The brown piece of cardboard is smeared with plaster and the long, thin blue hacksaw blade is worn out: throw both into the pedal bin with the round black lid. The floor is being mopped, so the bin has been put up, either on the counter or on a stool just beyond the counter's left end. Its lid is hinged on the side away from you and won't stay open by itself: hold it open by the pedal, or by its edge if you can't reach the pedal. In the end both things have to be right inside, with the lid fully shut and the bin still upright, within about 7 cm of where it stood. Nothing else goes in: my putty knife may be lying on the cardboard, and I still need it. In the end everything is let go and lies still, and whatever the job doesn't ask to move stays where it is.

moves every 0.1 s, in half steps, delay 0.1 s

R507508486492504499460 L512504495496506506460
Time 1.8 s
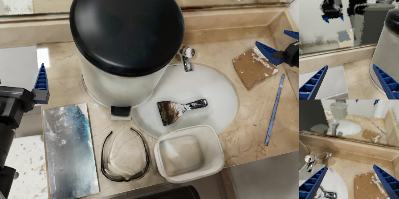C570 R609623340466558574590498543101e638612231 L450627309504528596600499496101e482619189

R516516475484508499460 L525508488491512511460
R529528456472514496460 L548514477484524521460e455478461
R538536441462520495466e554464498 L562520470480530529460e443470456
R543538435460522497478e566454499 L569524467478534532460
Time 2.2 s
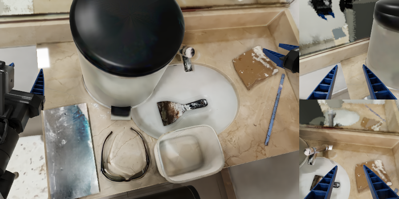C570 R614628331474572565595506532044e642609232 L458629305513539591597512481040e477616186

R543546429458520493491 L571526467478534530461
R541548427458522495500 L570528469480534533477
R539548425460524495500e577424491 L574532471480534533494
R548560417462528493500e562434478 L578538473480532533500
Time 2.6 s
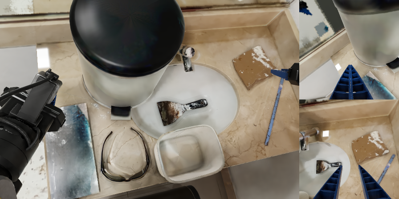C570 R622638317485588544599511512035e654600230 L472635298522557579585529455000e470613183

R548568411466530494500 L582544476482532533500
R543574409474532494500 L590556478482534533500
R540574413480534493500e512482445 L594564481482534533500
R532578410484536495500e508482438 L597570485484532533500
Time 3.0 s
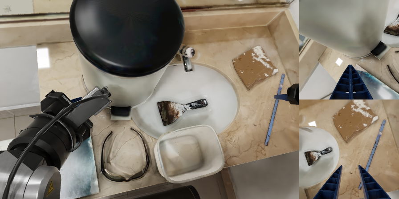C570 R631652300497596529599508486035e659594223 L489647294522573565563540433000e469614188

R534580410489536491500 L599574489488530533500e509514541
R526570420492532493500 L587568490488524527500e507512539
R517558433494526498500e484506447 L571558489488522521500
R513540453496518498500e489502463 L551540494493516516500
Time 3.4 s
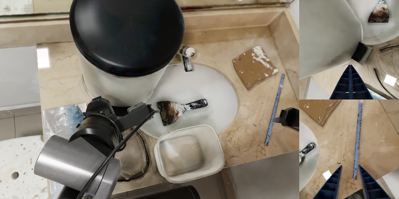C570 R637665285508597524593502463035e658594212 L505661292517582554542544421000e471616195

R511530463496512498500 L538528495495510512500
R503516482498506500500 L520514497498506506500e495500514
R501506492 L508504499e487496509
hold
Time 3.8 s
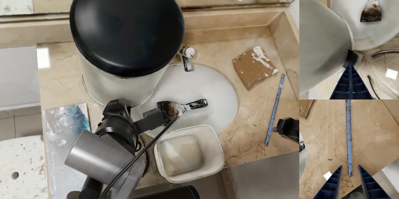C570 R638669281510597522591500458035e657594207 L509664291515584552535545418000e473618198

hold
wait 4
R500508502 L502512504
R500518506 L504522506
R499528508 L505530508
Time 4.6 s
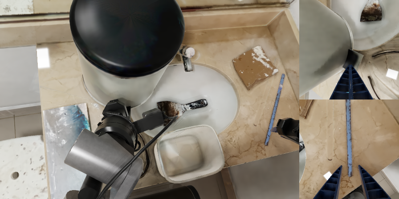C570 R638671281510597522591500458035e656595208 L510667292515584552535544418000e472617199

R499534510 L507532511e493498510
R497532508e476528500 L502524500e486494503
R498526506e474526498 L495516492
R498516498 L493514487
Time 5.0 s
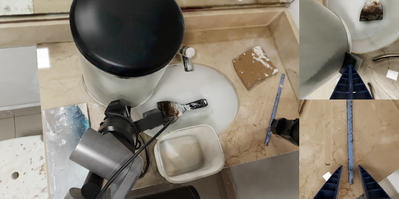C570 R638677282510597522591500458035e653598208 L510671292515584552535545418000e471617199

R499510492 L493516485
R499510488 L495514488
R497508488 L493518483
R499506490 L491522479e487492489
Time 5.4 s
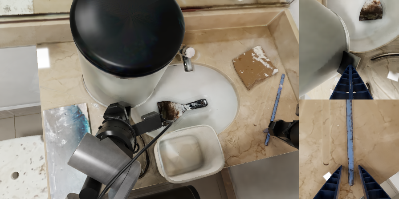C570 R638678281510597522591500458035e651599206 L510672292516583554536546419000e470616197

R499506492e485510487 L490526475e487492489
R499506492e487510491 L490526475494500504500
R498506494 L492526477492498503500
R499506492 L492526477490498503500
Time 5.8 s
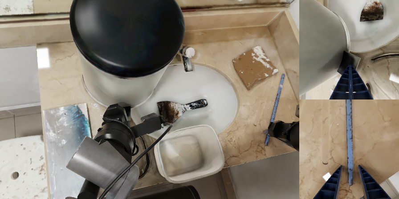C570 R638678281510597523591500459035e650600205 L510672292517581556536548420000e469616196

R499506492 L492526477490498503500
R499506492 L490526477490498501500
R498506494 L490526477492498501500
R498506494 L492526477492500503500
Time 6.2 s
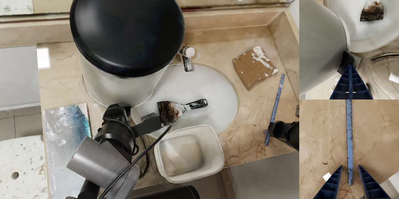C570 R638678281510597523591500459035e650600205 L510672292517581556536548420000e469616196

R499506492 L492526477490500503500
R499506492 L492526477490500503500
R499506492 L490526477490498503500
R498506494 L490526477492498503500
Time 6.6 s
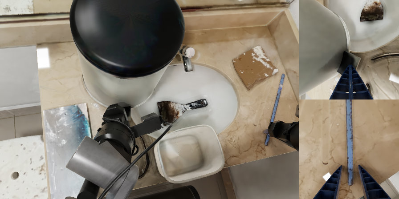C570 R638678281510597523591500459035e650600205 L510672292517581556536548420000e469616196

R498506494 L492526477492498503500
R498504494498502500466 L490528473490498503500
R498504494498502498466 L488532471490498503500
R494504496498500500480 L488536467490498503500
R494504496498500502489 L486540465490500503500
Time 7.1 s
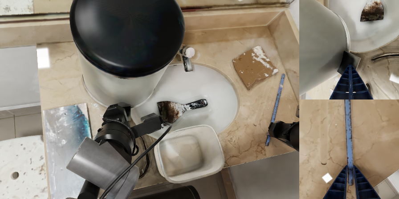C570 R639678281512597523591499458012e650600205 L510672292517581557536548420000e469616195

R494504496498500502489 L486542465488500503500
R496504496498500502489 L486544465488498503500
R496500500 L486544465486498505500
R498496504 L486546467486498505500
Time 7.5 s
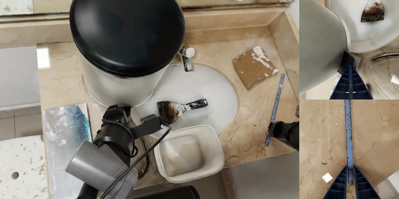C570 R638678281511597522591500458012e650600205 L510672292517580558536549421000e469615194

R500486502500496500490 L488544469486498505500
R502478502502494498490 L488544471486498505500
R500466502502490498490 L488542473486498505500
R498456504502484498490 L490538475488498503500
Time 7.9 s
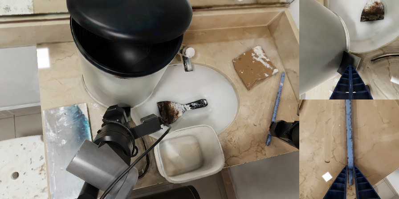C570 R637674281510597523593500462012e652598205 L510673292517581557536549420000e469616195

R495444508506478496490 L492534477488498503500
R491436507506472496490 L491530481488498503500
R487434507506468496490e548440507 L493528483490500503500
R487434509508468495490e553430514 L493524485492500503500
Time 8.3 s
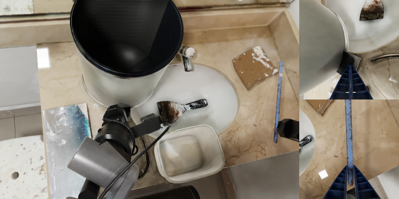C570 R635662283506596529598500480012e658591205 L510675292517582555536547419000e470616196

R489444507506470494490 L493522485492498503500
R490452505504474496490 L495520486492498503500
R494462506504482498490 L493520485494500502500
R496472506504488498490e527450512 L493520485494500502500
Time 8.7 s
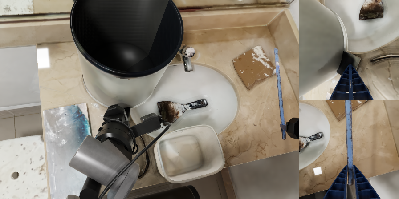C570 R632652284502594533600498499012e665581207 L510675292516582555536547419000e470616197

R498486504502494498490e521460514 L493520485494498502500
R502496498 L493518485494498502500
L493516485494500502500
L493516485494500504500
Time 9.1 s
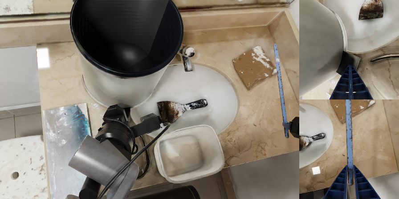C570 R632651284502594534600497501012e667576208 L510676292517582554536546419000e470616197

L493516485494498504500
L493516485494498502500
L493516485
L493516485
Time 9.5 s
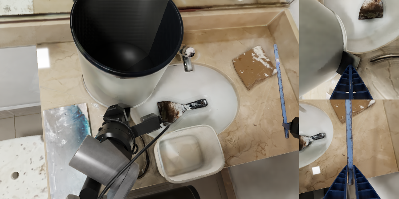C570 R632651284502594534600497501012e667576208 L510676292516582554536546419000e470616197

L493516485
L493516485
R497498508506492496490 L493516485
R495496516512486495490 L493516485
R486494523521474491490 L493516485
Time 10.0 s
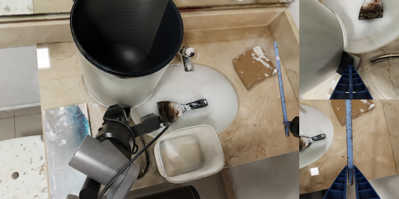C570 R632650286502592539600495507012e667576207 L510676292516582554536546419000e470616197

R484492531527466488490e496490474 L493516485
R482494529529464486490 L493516485
R484494529527462486490 L493516485
R482494527527462486490 L493516485494500502500
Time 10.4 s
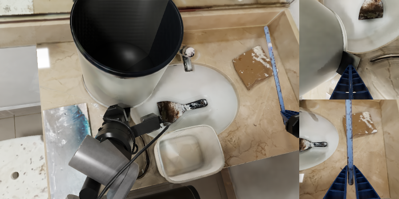C570 R628647294498581558593481531012e665575202 L510676292516582554536546419000e470616197

R488494531529464484490e480508465 L493516485
R484494529527466486490e476518464 L493516485494500504500
R483490535529466486490 L493516485496498504500
R481484537529464484490 L493516485
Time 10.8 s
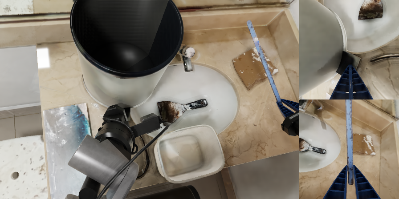C570 R624644302488567574579461548012e663576197 L510676292516582554536546419000e470616197

R479482537529464482490 L493516485494500502500
R475474540529466480490e488524497 L493516485494500502500
R471468544529466480490e490530503 L493516485494498502500
R466454554531470482490 L493516485494498502500
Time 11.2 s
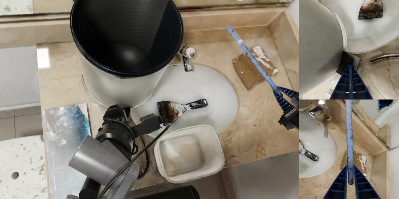C570 R619638310475552582557440556012e662578198 L510676292516582554536546419000e470616197

R462448555534470478490 L493516485494500502500
R450436557534470474490 L493516485494500502500
R444428558534472474490 L493516485494498502500
R432418559534472472490 L493516485494498504500
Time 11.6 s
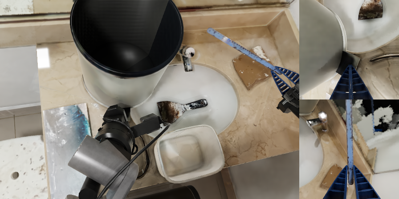C570 R610626322466537586533419548012e663582205 L510676292517582554536546419000e470616197

R424414559534472472490 L493516485494498504500
R412414554536474474490e493540570 L493516485
R402416549536474472490e487544575 L493516485
R393422540532476476490 L493516485
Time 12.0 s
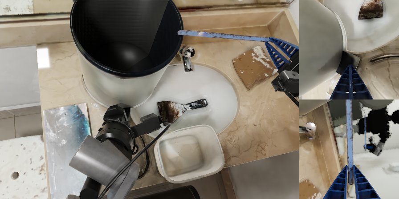C570 R594610333456524586506405530012e663588219 L510676292516583554536546419000e470616197

R387424536530476476490 L493516485
R380434528530476474490 L493516485
R376440521530476470490e455538597 L493516485
R381456510528478466490e452534589 L493516485
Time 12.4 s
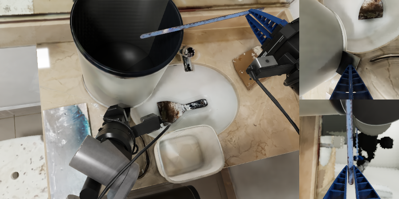C570 R571597339446517582482402508012e659592238 L510676292516583554536546419000e470616197

R387466504526478466490 L493516485
R402484497523478462490 L493516485
R412494494523480458490e459504567 L493516485
R421506486523482456490e452514553 L493516485
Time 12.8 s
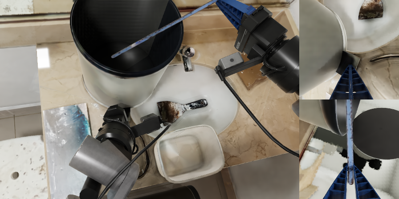C570 R551594339440520577454412487012e651595254 L510676292516583554536546419000e470616197

R425512483519482459490 L493516485
R431516481519484457490 L493516485
R433518481519484455490e446504550 L493516485
R439516482517486463490e447510538 L493516485
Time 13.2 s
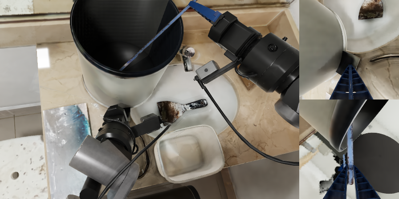C570 R538597335439529574431435469012e642595265 L510676292516583554536546419000e470616197

R449512484512488471490 L493516485
R463508489510492477490 L493516485
R472504492507494484490e471506514 L493516485
R484504495505496492490e484510503 L493516485
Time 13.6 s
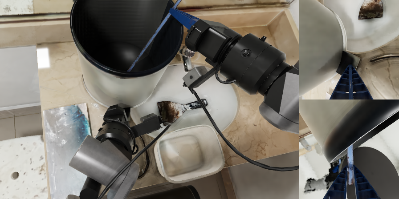C570 R530599333440534572424450460012e635595270 L510676292516583554536546419000e470616197

R496502500 L493516485
L493516485
L493516485
L493516485
L493516485
L493516485
L493516485
R498500500500500500540 L493516485
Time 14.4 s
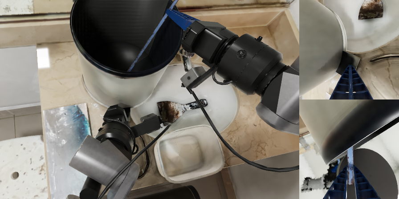C570 R530600333440534572423450459012e634596270 L510676292516583554536546419000e470616197

R498500500500500500540 L493516485
R498500498500500500540 L493516485
R500500498500500500536 L493516485
R500500500500500500523 L493516485
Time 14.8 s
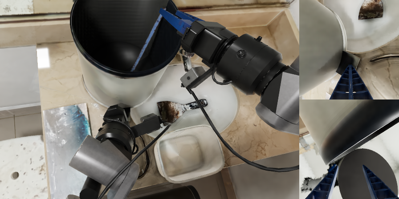C570 R529600333440534572423450459066e634596270 L510676292516583554536546419000e470616197

R500500500500500500510 L493516485
L493516485
L493516485
L493516485
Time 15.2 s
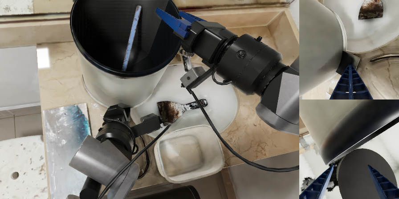C570 R529600332440534572423450459076e634596270 L510676292516583554536546419000e470616197

L493516485
R511494491 L493516485
R521486481 L493516485
R547492483489506507500 L493516485
R565502489481510517500 L493516485
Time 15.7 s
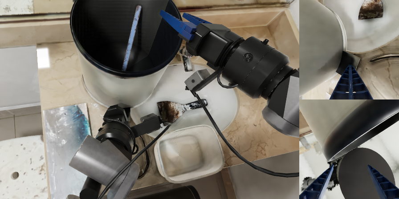C570 R534598330439535572424447462076e638596267 L510676292516583554536546419000e470616197

R581530512470518526500e555514434 L493516485
R588554530459524535500e548520423 L493516485
R593568541453528539500 L493516485
R593568543455528537500 L493516485
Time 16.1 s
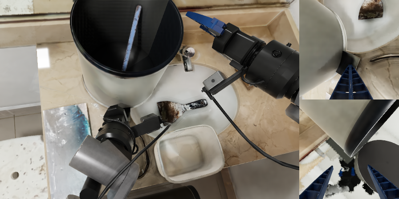C570 R549606333440540570437423489076e647597256 L510676292516583554536546419000e470616197

R593566543455530537500 L493516485
R591566541455530537500 L493516485
R589564540457530537500 L493516485
R589566538457532537500 L493516485
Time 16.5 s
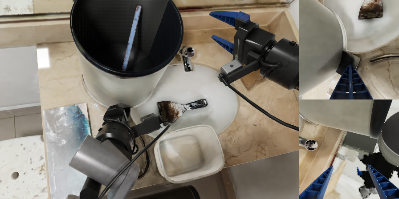C570 R566619341442546568462412528076e653596248 L510676292516583554536546419000e470616197

R588564536459536535500 L493516485
R586564536459538535500 L493516485
R580562532459538535500 L493516485
R580562532462540533500 L493516485
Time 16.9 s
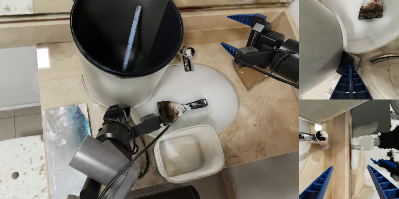C570 R583633348447552567497420559076e654596245 L510676292516583554536546419000e470616197

R576562529462542531500 L493516485
R574562527462542531500 L493516485
R572558527464542530500 L493516485
R572558527464544530500 L493516485
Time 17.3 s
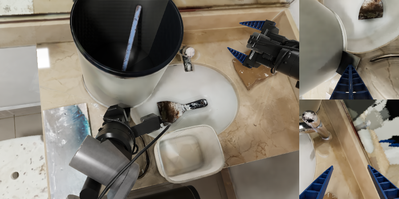C570 R598646353455560566534442575076e652599245 L510676292516583554536546419000e470616197

R568556527464546530500 L493516485
R568556525464546528500 L493516485
R566554525464544528500 L493516485
R566556527462546527500 L493516485
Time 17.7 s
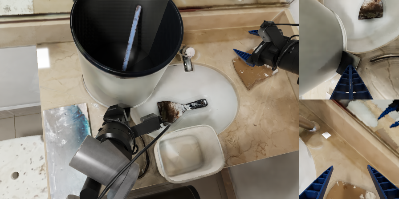C570 R612659357463569562567473569076e648600250 L510676292516583554536546419000e470616197

R556546524468540524500 L493516485
R545536521474532520500 L493516485
R533526514483522515500 L493516485
R523516514489516509500 L493516485
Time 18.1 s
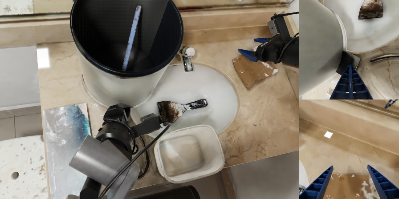C570 R622667361467576556584497554076e644600257 L510676292516583554536546419000e470616197

R512506507494508506500 L493516485
R502500504 L493516485
L493516485
L493516485
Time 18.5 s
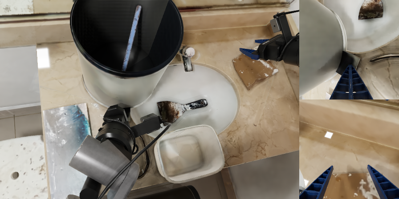C570 R624669361467577555586500551076e642599260 L510676292516583554536546419000e470616197

L493516485
L493516485
L493516485
L493516485
R500508502 L493516485
R500520502 L493516485
R500532502 L493516485
R500540502 L493516485
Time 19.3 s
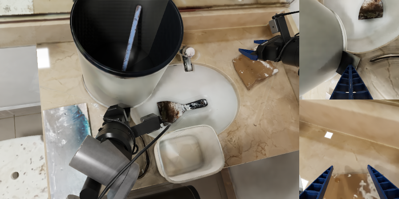C570 R624672362467576555586500552076e640599261 L510676292516583554536546419000e470616197

R500534502 L493516485
R500524502 L493516485
R500514502 L493516485
R500510502 L493516485
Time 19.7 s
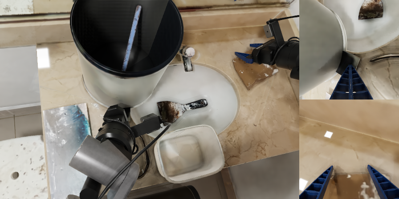C570 R624678362467577555586500552076e638600263 L510676292516583554536546419000e470616197

R504508494 L493516485
R509508485 L493516485
R514508471500506500500 L493516485
R519506461500510498500 L493516485
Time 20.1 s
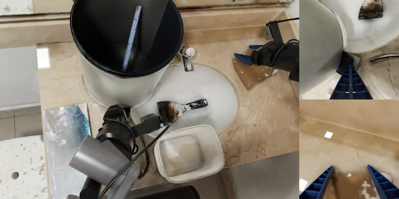C570 R625678360467576556587501550076e639601259 L510676292516583554536546419000e470616197

R524506444498512498500 L493516485
R529508430498514498500 L493516485
R534508418498516498500 L493516485
R534510410498518498500 L493516485
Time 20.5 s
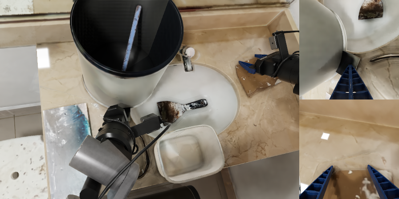C570 R629677349474576560592500540076e644605245 L510676292516583554536546419000e470616197

R537512404498518498500 L493516485
R535514400496518500500 L493516485
R535516398496518500500 L493516485
R533516398496516500500 L493516485
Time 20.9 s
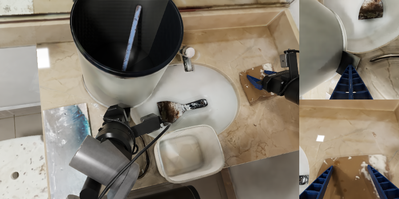C570 R635677333482575564596500528076e647606226 L510676292516583554536546419000e470616197

R529516398494514500500 L493516485
R529516396494512500500 L493516485
R527516396494508500500 L493516485
R526516394494504500500 L493516485
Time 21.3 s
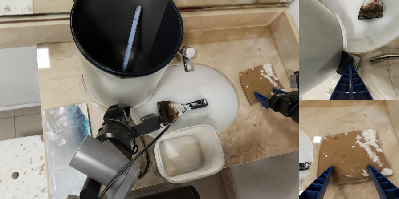C570 R640677316487575565598500520076e647603208 L510676292516583554536546419000e470616197

R524516393494502498500 L493516485
R525514396494502498500 L493516485
R521514405494502500500 L493516485
R518508423 L493516485
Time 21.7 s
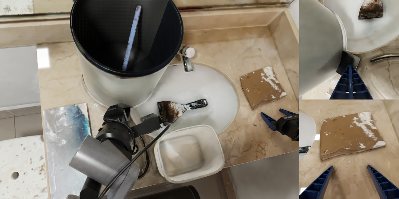C570 R645678298488576564598500519076e647597195 L510676292516583554536546419000e470616197

R514506439 L493516485
R510506449 L493516485
R505506464 L493516485
R502506474 L493516485
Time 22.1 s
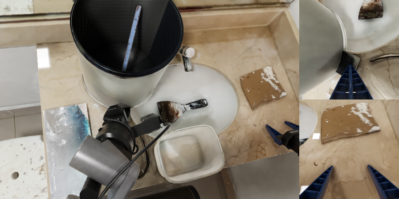C570 R647678289488576564598500519076e648591189 L510676292516583554536546419000e470616197

R499506484 L493516485
R499506490 L493516485
R497506492 L493516485
R497506492 L493516485
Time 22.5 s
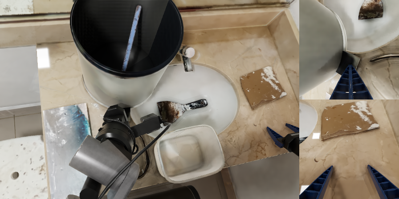C570 R647678288488576564598500519076e648590188 L510676292516583554536546419000e470616197

R499506492 L493516485
R499506492 L493516485
R497506492 L493516485
R497506492 L493516485
R498492498 L493516485
R498480502 L493516485
R496462530498498498500 L493516485
R490452551498496498500 L493516485
R479462591496492498500 L493516485
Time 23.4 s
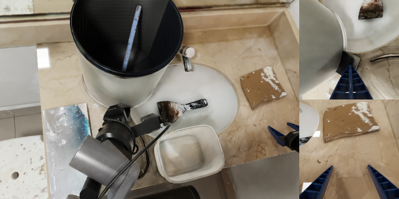C570 R646673292487578561598500520076e649592192 L510676292516583554536546419000e470616197

R472482612490488495500 L493516485
R467486628490486495500 L493516485
R463488624490486495500 L493516485
R463488624492488495500 L493516485
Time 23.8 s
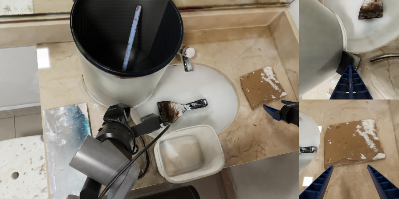C570 R640672313486584552596500527076e653599213 L510676292516583554536546419000e470616197

R463488624490488497500 L493516485
R463490624490488497500 L493516485
R465488626490488495500 L493516485
R469506596492490497500 L493516485
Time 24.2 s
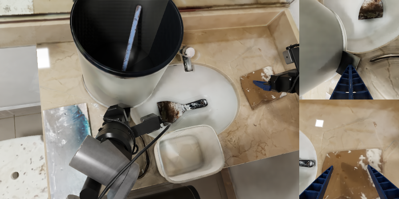C570 R634672335484589543594500535076e651601239 L510676292516583554536546419000e470616197

R477518571496492498500 L493516485
R488532531 L493516485
R493530514 L493516485
R500524500 L493516485
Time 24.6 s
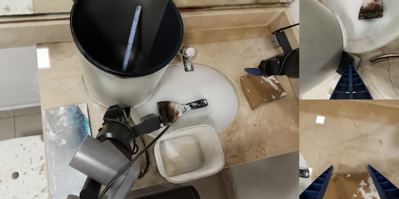C570 R631677344484590540592500538076e646601252 L510676292516583554536546419000e470616197

R500514496 L493516485
R502508494 L493516485
R505512488 L493516485
R505512488 L493516485
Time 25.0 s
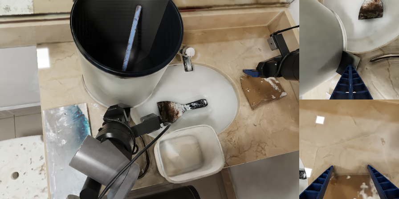C570 R631678344483589542592500538076e645602252 L510676292516583554536546419000e470616197

R505510488 L493516485
R505510488 L493516485
R505510488 L493516485
R505510488 L493516485
R505510488 L493516485
R505510490 L493516485
R505510490 L493516485
R505514480 L493516485
R508516472 L493516485
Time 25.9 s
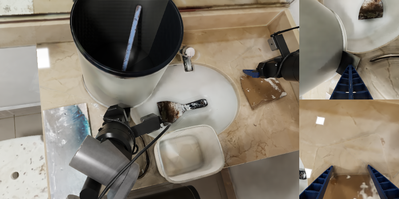C570 R631678344483589542592499538076e646602250 L510676292516583554536546419000e470616197

R513516459496504500500 L493516485
R516516449496506500500 L493516485
R520516439496508500500 L493516485
R523516433496510500500 L493516485
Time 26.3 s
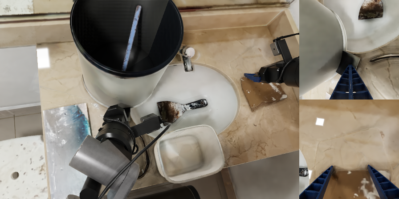C570 R633678338484588544594500535076e648603244 L510676292516583554536546419000e470616197

R525516428496512500500 L493516485
R524516423498512500500 L493516485
R500500500500500500500 L493516485
R500500500500500500500 L493516485
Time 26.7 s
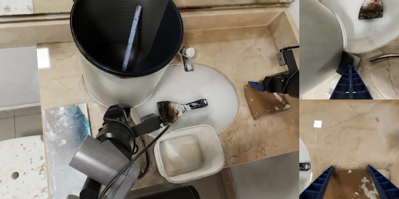C570 R636678331485588545595500531076e650603236 L510676292516583554536546419000e470616197

R495498510 L493516485
R498504498 L493516485
R500498506e500500504 L493516485
L493516485
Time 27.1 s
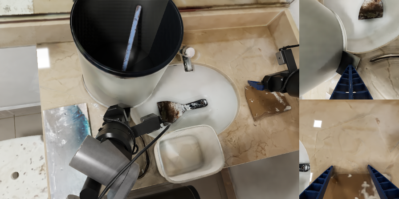C570 R635678332486588546595500530076e649603237 L510676292516583554536546419000e470616197

L493516485
R500498496498500500500 L493516485
R501496492496500500500 L493516485
R503496486 L493516485
R505498482500502500500 L493516485
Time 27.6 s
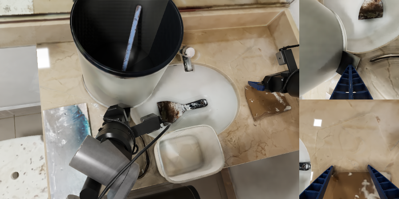C570 R635678331486589544595500530076e650603236 L510676292516583554536546419000e470616197

R510500473500506500500 L493516485
R512500467502506500500 L493516485
R511500463502506500500 L493516485
R513502461 L493516485
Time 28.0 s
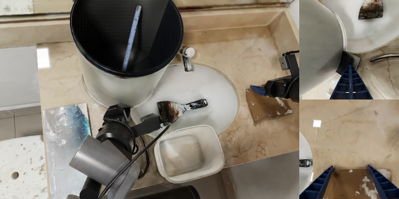C570 R637677325487588546596500527076e651603230 L510676292516583554536546419000e470616197

R513504461500504500500 L493516485
R513504461500506500500 L493516485
R513506459498506500500 L493516485
R511506457498506500500 L493516485
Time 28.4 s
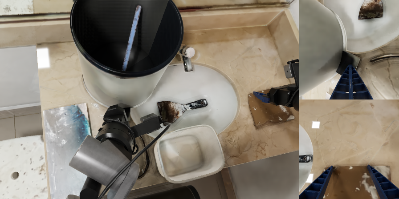C570 R639677319488587547597500524076e652602223 L510676292516583554536546419000e470616197

R511506457 L493516485
R511506457500504500500 L493516485
R513506457 L493516485
R511506455 L493516485
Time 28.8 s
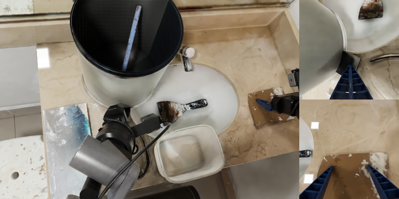C570 R641677312490587548598500522076e652601215 L510676292516583554536546419000e470616197

R511506455498502500500 L493516485
R511506457 L493516485
R511506457498502500500 L493516485
R511506455 L493516485
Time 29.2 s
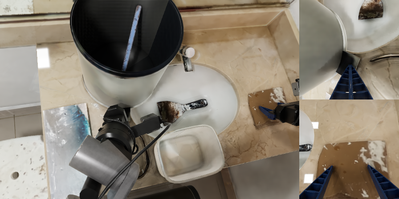C570 R642677305490587549598500521076e652599208 L510676292516583554536546419000e470616197

R511506455500502500500 L493516485
R511506455 L493516485
R511506455 L493516485
R511504457 L493516485
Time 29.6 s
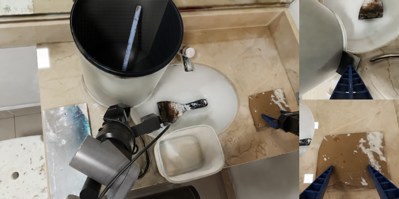C570 R644677298490586550598500520076e652596201 L510676292516583554536546419000e470616197

R509504461498502500500 L493516485
R508506467 L493516485
R506504474 L493516485
R506504478 L493516485
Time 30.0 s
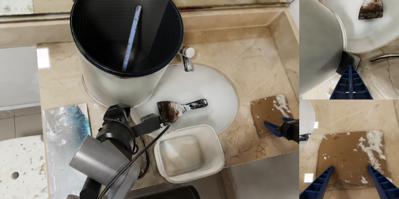C570 R645677292490586550598500520076e651594197 L510676292516583554536546419000e470616197

R503504486 L493516485
R503504490 L493516485
R503504492 L493516485
R503504492 L493516485
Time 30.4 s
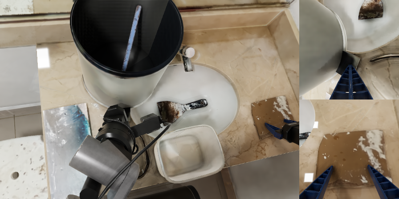C570 R645677291490586550598500520076e651594196 L510676292516583554536546419000e470616197

R502504494 L493516485
R502504494 L493516485
R502504494 L493516485
R502504494 L493516485
R500496498 L493516485
R500488502 L493516485
R494474526 L493516485
R490464549500498500500 L493516485
R486470579498496498500 L493516485
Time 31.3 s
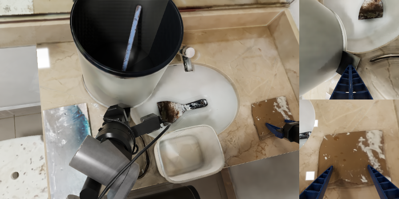C570 R645674294490588547598500519076e653595201 L510676292516583554536546419000e470616197

R483482595494494498500 L493516485
R478488607494492498500 L493516485
R478490607494492498500 L493516485
R482504581496494500500 L493516485
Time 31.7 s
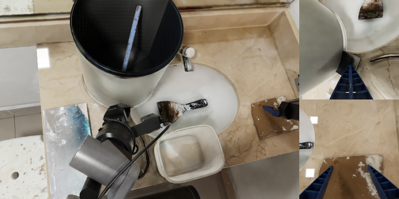C570 R642673311491591540597500523076e655598217 L510676292516583554536546419000e470616197

R488516555 L493516485
R492524526 L493516485
R495520514 L493516485
R498514504 L493516485
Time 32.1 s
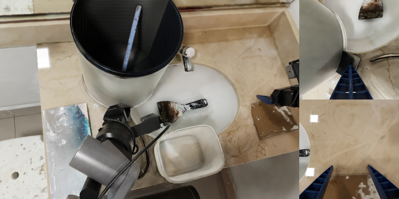C570 R641678317490591539597500524076e654600227 L510676292516583554536546419000e470616197

R498506502 L493516485
R498506494 L493516485
R501508486 L493516485
R504508476 L493516485
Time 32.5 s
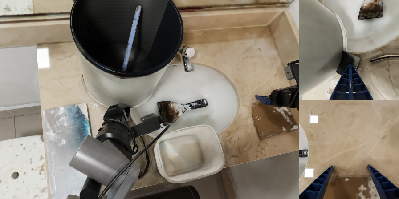C570 R641678317490591541597500524076e654601225 L510676292516583554536546419000e470616197

R504508468 L493516485
R505508464 L493516485
R507508464498502500500 L493516485
R507508464 L493516485
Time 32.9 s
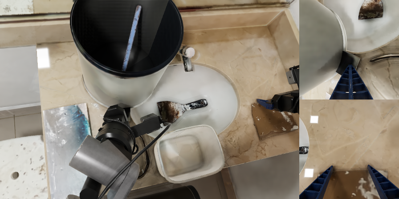C570 R642678313490590542597500524076e654600221 L510676292516583554536546419000e470616197

R507508464 L493516485
R507508464498502500500 L493516485
R507508464 L493516485
R507508464498504500500 L493516485
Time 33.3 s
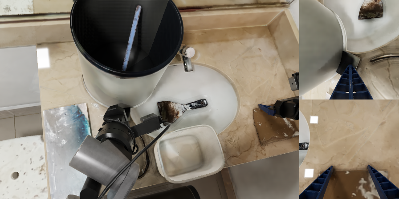C570 R643678308490590543597500523076e654599216 L510676292516583554536546419000e470616197

R509508465 L493516485
R509508465 L493516485
R507508464 L493516485
R507508464 L493516485
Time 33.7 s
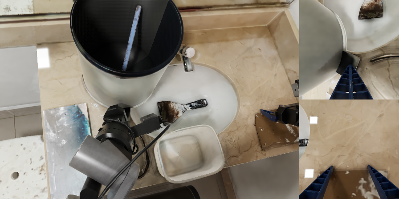C570 R644678303491590543598500522076e654598211 L510676292516583554536546419000e470616197

R507508464498502500500 L493516485
R509508465e490498467 L493516485
R509508465 L493516485
R509508463498502500500 L493516485
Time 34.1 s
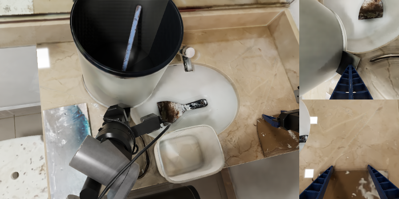C570 R645678298491589544598500521076e653597206 L510676292516583554536546419000e470616197

R507508462 L493516485
R507508462498502500500 L493516485
R509508463 L493516485
R508508467 L493516485
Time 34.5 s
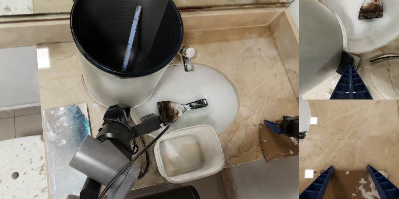C570 R646678293491589545598500520076e653595201 L510676292516583554536546419000e470616197

R506508470496502500500 L493516485
R504508474 L493516485
R504508476 L493516485
R503508482 L493516485
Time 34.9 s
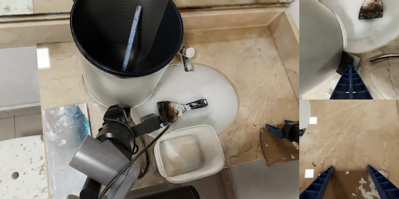C570 R647678290491589545598500520076e652594198 L510676292516583554536546419000e470616197

R503508486 L493516485
R501508488 L493516485
R501508488 L493516485
R501508488 L493516485
R501508488 L493516485
R501508488 L493516485
R501508488 L493516485
R503508484498502500462 L493516485
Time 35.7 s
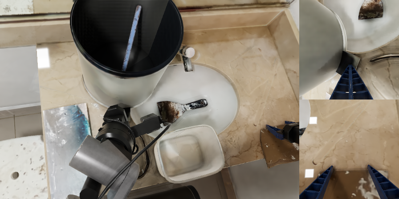C570 R647678290491589545598500520076e652594198 L510676292516583554536546419000e470616197

R503508480498502500462 L493516485
R500500500500500500500 L493516485
R500500500500500500518 L493516485
R500500500502500500524 L493516485
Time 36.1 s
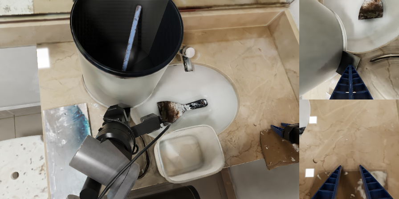C570 R647678289491589544598500519048e652593197 L510676292516583554536546419000e470616197

R500500502500500500514 L493516485
L493516485
L493516485
L493516485
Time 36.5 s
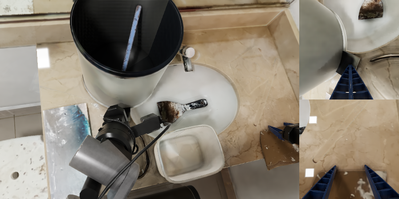C570 R647678289491589544598500519062e652593197 L510676292516583554536546419000e470616197

L493516485
R500484500502500498477 L493516485
R500470498502498498477 L493516485
R505466486511490489486 L493516485
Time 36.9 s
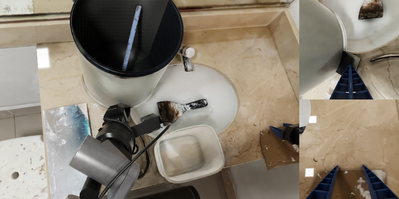C570 R647676288492589544598499520041e651592194 L510676292516583554536546419000e470616197

R510470473518484477500 L493516485
R508480448522480471500 L493516485
R504482438524476468500 L493516485
R503490424525476466500 L493516485
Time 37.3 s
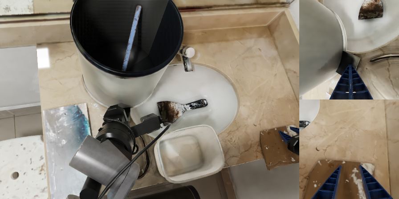C570 R650671280502582557591475533039e645585182 L510676292516583554536546419000e470616197

R503492424524474468500 L493516485
R502498418522476468500 L493516485
R504500416523476466500 L493516485
R502500418522476468500 L493516485
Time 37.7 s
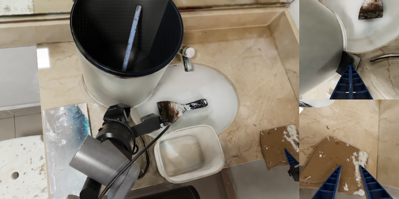C570 R651669265509568573573446541039e635577168 L510676292516583554536546419000e470616197

R504500420522476468500 L493516485
R502506438525476466500 L493516485
R501514454525476466500 L493516485
R498520476526474468500e512546525 L493516485
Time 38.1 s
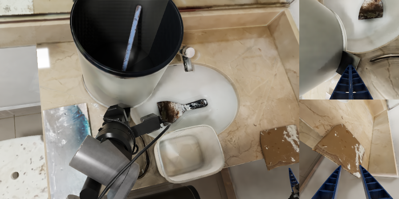C570 R652670252509551585548422541039e629577166 L510676292516583554536546419000e470616197

R499524486526474468500e525558538 L493516485
R496528500524474468500 L493516485
R496530506526474466500 L493516485
R496528522528474466500 L493516485
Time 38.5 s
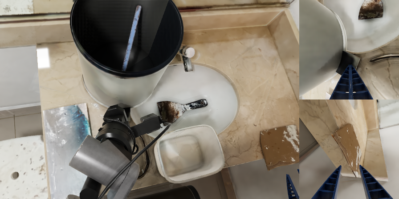C570 R651675249503533594519407532039e631590175 L510676292516583554536546419000e470616197

R500530532526474466500e522600612 L493516485
R496518552518482479500e526560584 L493516485
R493508566507490492500 L493516485
R492496554504496498500 L493516485
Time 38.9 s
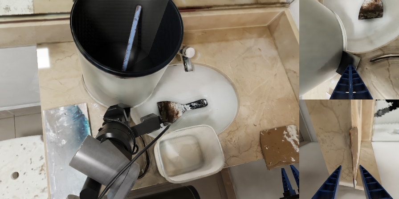C570 R651680256495522597500403522039e633602188 L510676292516583554536546419000e470616197

R495492540 L493516485
R500494522 L493516485
R501494510e513498509 L493516485
R502494506e512498507 L493516485
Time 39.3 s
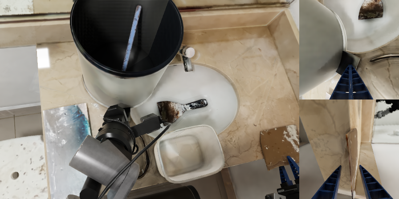C570 R652680261496522598499402522039e635602189 L510676292516583554536546419000e470616197

R493496508 L493516485
R495494508 L493516485
R497494508 L493516485
R500496504 L493516485
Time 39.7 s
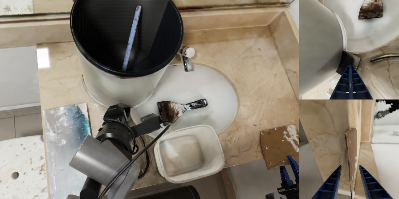C570 R651679261495521598499402521039e636602189 L510676292516583554536546419000e470616197

L493516485
L493516485
L493516485
L493516485
R500498500500500500462 L493516485
R500496500500500500462 L493516485
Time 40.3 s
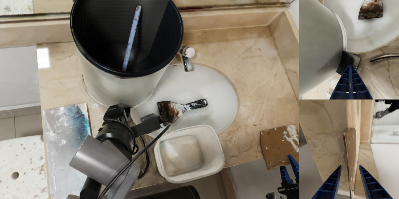C570 R651679262494520598500402520025e636602189 L510676292516583554536546419000e470616197

R500492498500500498476 L493516485
R502488498500500498493 L493516485
R502482496498500500495 L493516485
R502476494 L493516485
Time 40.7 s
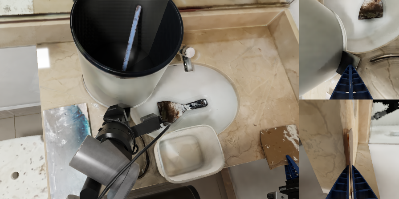C570 R650675262494519598499402519005e637599186 L510676292516583554536546419000e470616197

R502458494e525448464 L493516485
R505442492e525434458 L493516485
R498430494 L493516485
R502428494 L493516485
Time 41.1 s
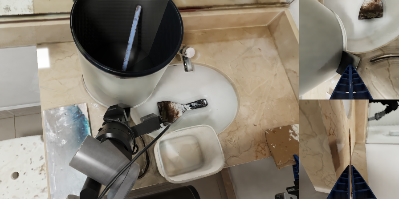C570 R650665262494520598499402520003e641589180 L510676292516583554536546419000e470616197

R502442496 L493516485
R502458496 L493516485
R502478498 L493516485
R504492498 L493516485
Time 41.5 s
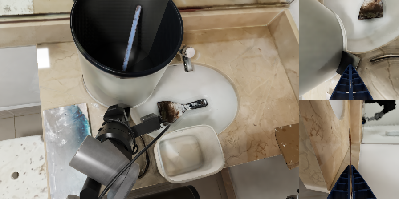C570 R650656262494520598499402520003e642581175 L510676292516583554536546419000e470616197

L493516485
L493516485
L493516485
L493516485
L493516485
L493516485
L493516485
R481488511504496502498 L493516485
R462476521508490503498 L493516485
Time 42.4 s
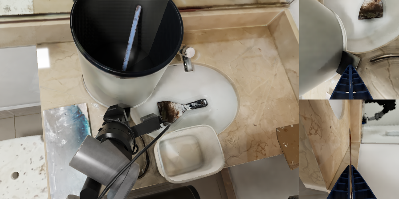C570 R650655262494520598499402520003e643580175 L510676292516583554536546419000e470616197

R431456541514480505498 L493516485
R408440554517474509498 L493516485
R397432561521470510498 L493516485
R397434561521470510498 L493516485
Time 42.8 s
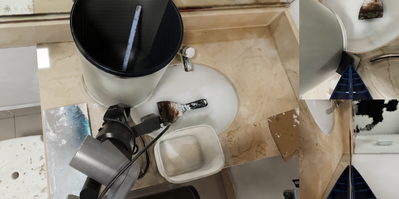C570 R634644272477508597502400508003e645580177 L510676292516583554536546419000e470616197

R397434561519470509498 L493516485
R396434559519470509498 L493516485
R396434557518470507498 L493516485
R396434559516470505498e536516555 L493516485
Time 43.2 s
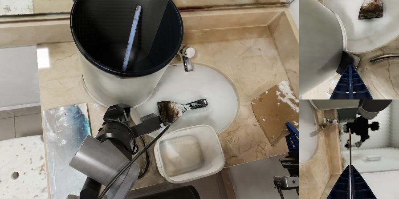C570 R613631284457494590507400496003e651582184 L510676292516583554536546419000e470616197

R394434557514470503498e540514563 L493516485
R390436552512470503498 L493516485
R390438550508470501498 L493516485
R388436550506470496498 L493516485
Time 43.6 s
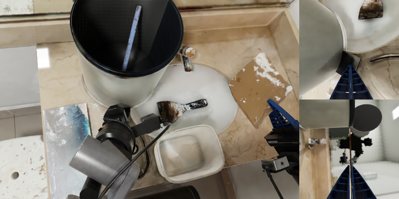C570 R592619295440488579509401492003e657585196 L510676292516583554536546419000e470616197

R388436548503470492498 L493516485
R384438546501468492498e531508596 L493516485
R385438544497468490498e528506610 L493516485
R381440540495468486498 L493516485
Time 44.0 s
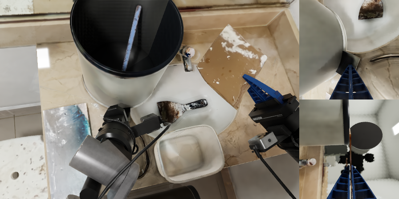C570 R570609305424495565503400496004e662587214 L510676292516583554536546419000e470616197

R381440540493470481498 L493516485
R381442540493470479498 L493516485
R377444541492472477498 L493516485
R377450543490474473498 L493516485
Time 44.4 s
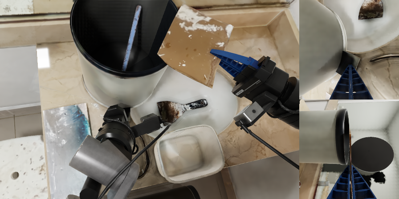C570 R546601314413513548488401506004e661584244 L510676292516583554536546419000e470616197

R377464543488478467498 L493516485
R380482550485484461498 L493516485
R403498541485494463498 L493516485
R425508533488500465498 L493516485
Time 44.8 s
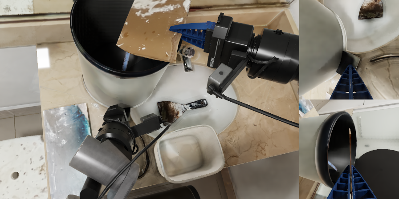C570 R525599323416541537463409517003e648575274 L510676292516583554536546419000e470616197

R448514520490502473498 L493516485
R461512517491504479498 L493516485
R473510512495504486498 L493516485
R477506508497502490498 L493516485
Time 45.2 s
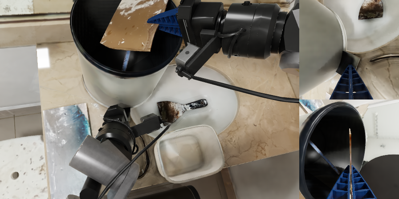C570 R518603327425556536449417524003e634571285 L510676292516583554536546419000e470616197

R488504503 L493516485
R494500500 L493516485
L493516485
L493516485
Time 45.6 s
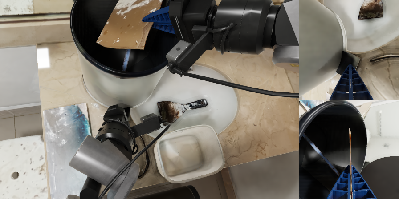C570 R516603327427559535447419525003e631571287 L510676292516583554536546419000e470616197

L493516485
L493516485
L493516485
L493516485
L493516485
R498500500500498500536 L493516485
R500500500500500500536 L493516485
R500500502500500500526 L493516485
R500500500500500500507 L493516485
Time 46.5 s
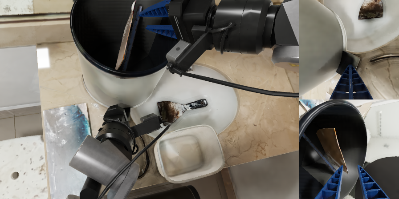C570 R516603327427559535447419525037e631571287 L510676292516583554536546419000e470616197

L493516485
L493516485
L493516485
R506492496 L493516485
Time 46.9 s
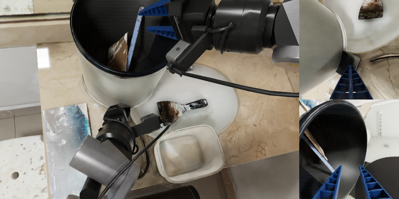C570 R516603327427559535447419525038e631570287 L510676292516583554536546419000e470616197

R513484493 L493516485
R529470488 L493516485
R539462485 L493516485
R560474468495502490500 L493516485
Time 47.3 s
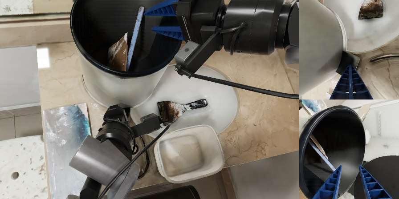C570 R521598324427558535447419525038e635567286 L510676292516583554536546419000e470616197

R578490451489506481500 L493516485
R580508444488508475500 L493516485
R576526441488508471500 L493516485
R564528448490506473500 L493516485
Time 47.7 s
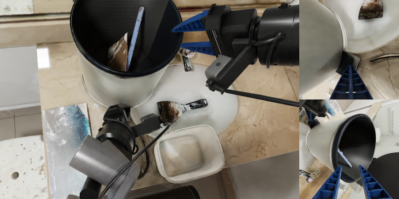C570 R537600313440574532436432536038e642560283 L510676292516583554536546419000e470616197

R553524458490504477500 L493516485
R538518471491504483500 L493516485
R527512480495504490500 L493516485
R513506489 L493516485
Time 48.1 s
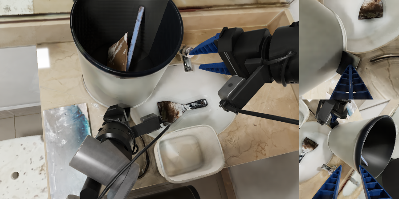C570 R545604306451582529429443542038e644556283 L510676292516583554536546419000e470616197

R506502496 L493516485
L493516485
L493516485
L493516485
L493516485
L493516485
L493516485
L495512488
L495510488
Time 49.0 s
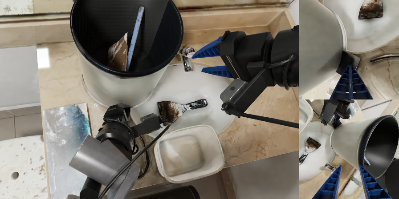C570 R546605306451582529429443542038e644556282 L510676292516583554536546419000e470616197

L493510485
L493512483
L491512479
L490514477
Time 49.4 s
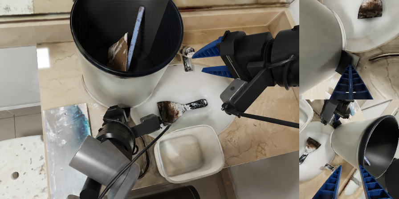C570 R546605306451582529429443542038e644556282 L510676290516583553536546419000e470616196

L492514477
L491512479
L491510481
L493506487
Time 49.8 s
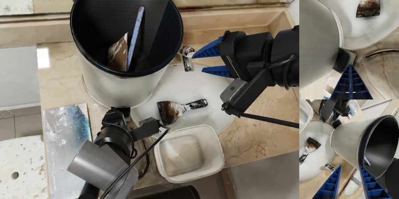C570 R546605306451582529429443542038e644556282 L509677288515584553536545418000e469616195

L498496498
L503484510
L509464521
L510452525
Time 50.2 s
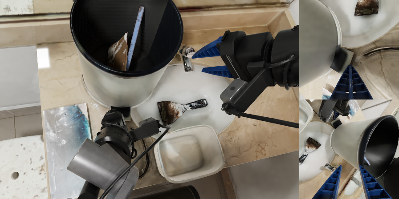C570 R546605306451582529429443542038e644556282 L509675288514585550536543417000e469615196

L510438505
L505430480e474488496
L500450470e469484492
L500466478
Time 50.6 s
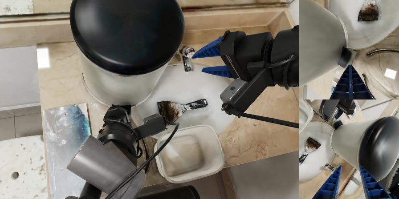C570 R546605306451582529429443542038e644556282 L510663286515584552536544418000e467615198

L501482488
L500496494
hold
hold
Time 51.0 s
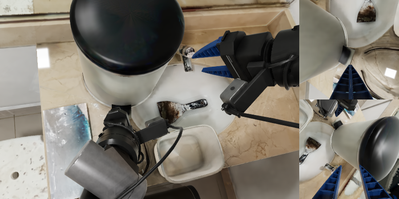C570 R546605306451582529429443542038e644556282 L510661285515584552536544418000e465614197

hold
hold
hold
hold
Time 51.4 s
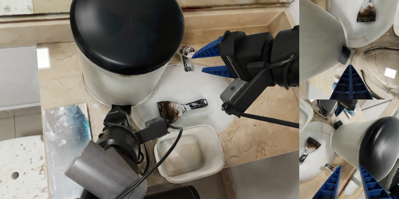C570 R546605306451582529429443542038e644556282 L510661285515584552536544418000e465614197

hold
hold
hold
hold
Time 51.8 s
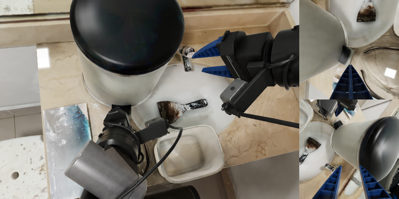C570 R546605306451583529429443542038e644556282 L510661285515584552536544418000e465614197

hold
hold
hold
hold
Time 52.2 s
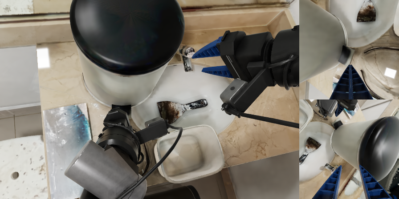C570 R546605306451583529429443542038e644556282 L510661285515584552536544418000e465614197

done
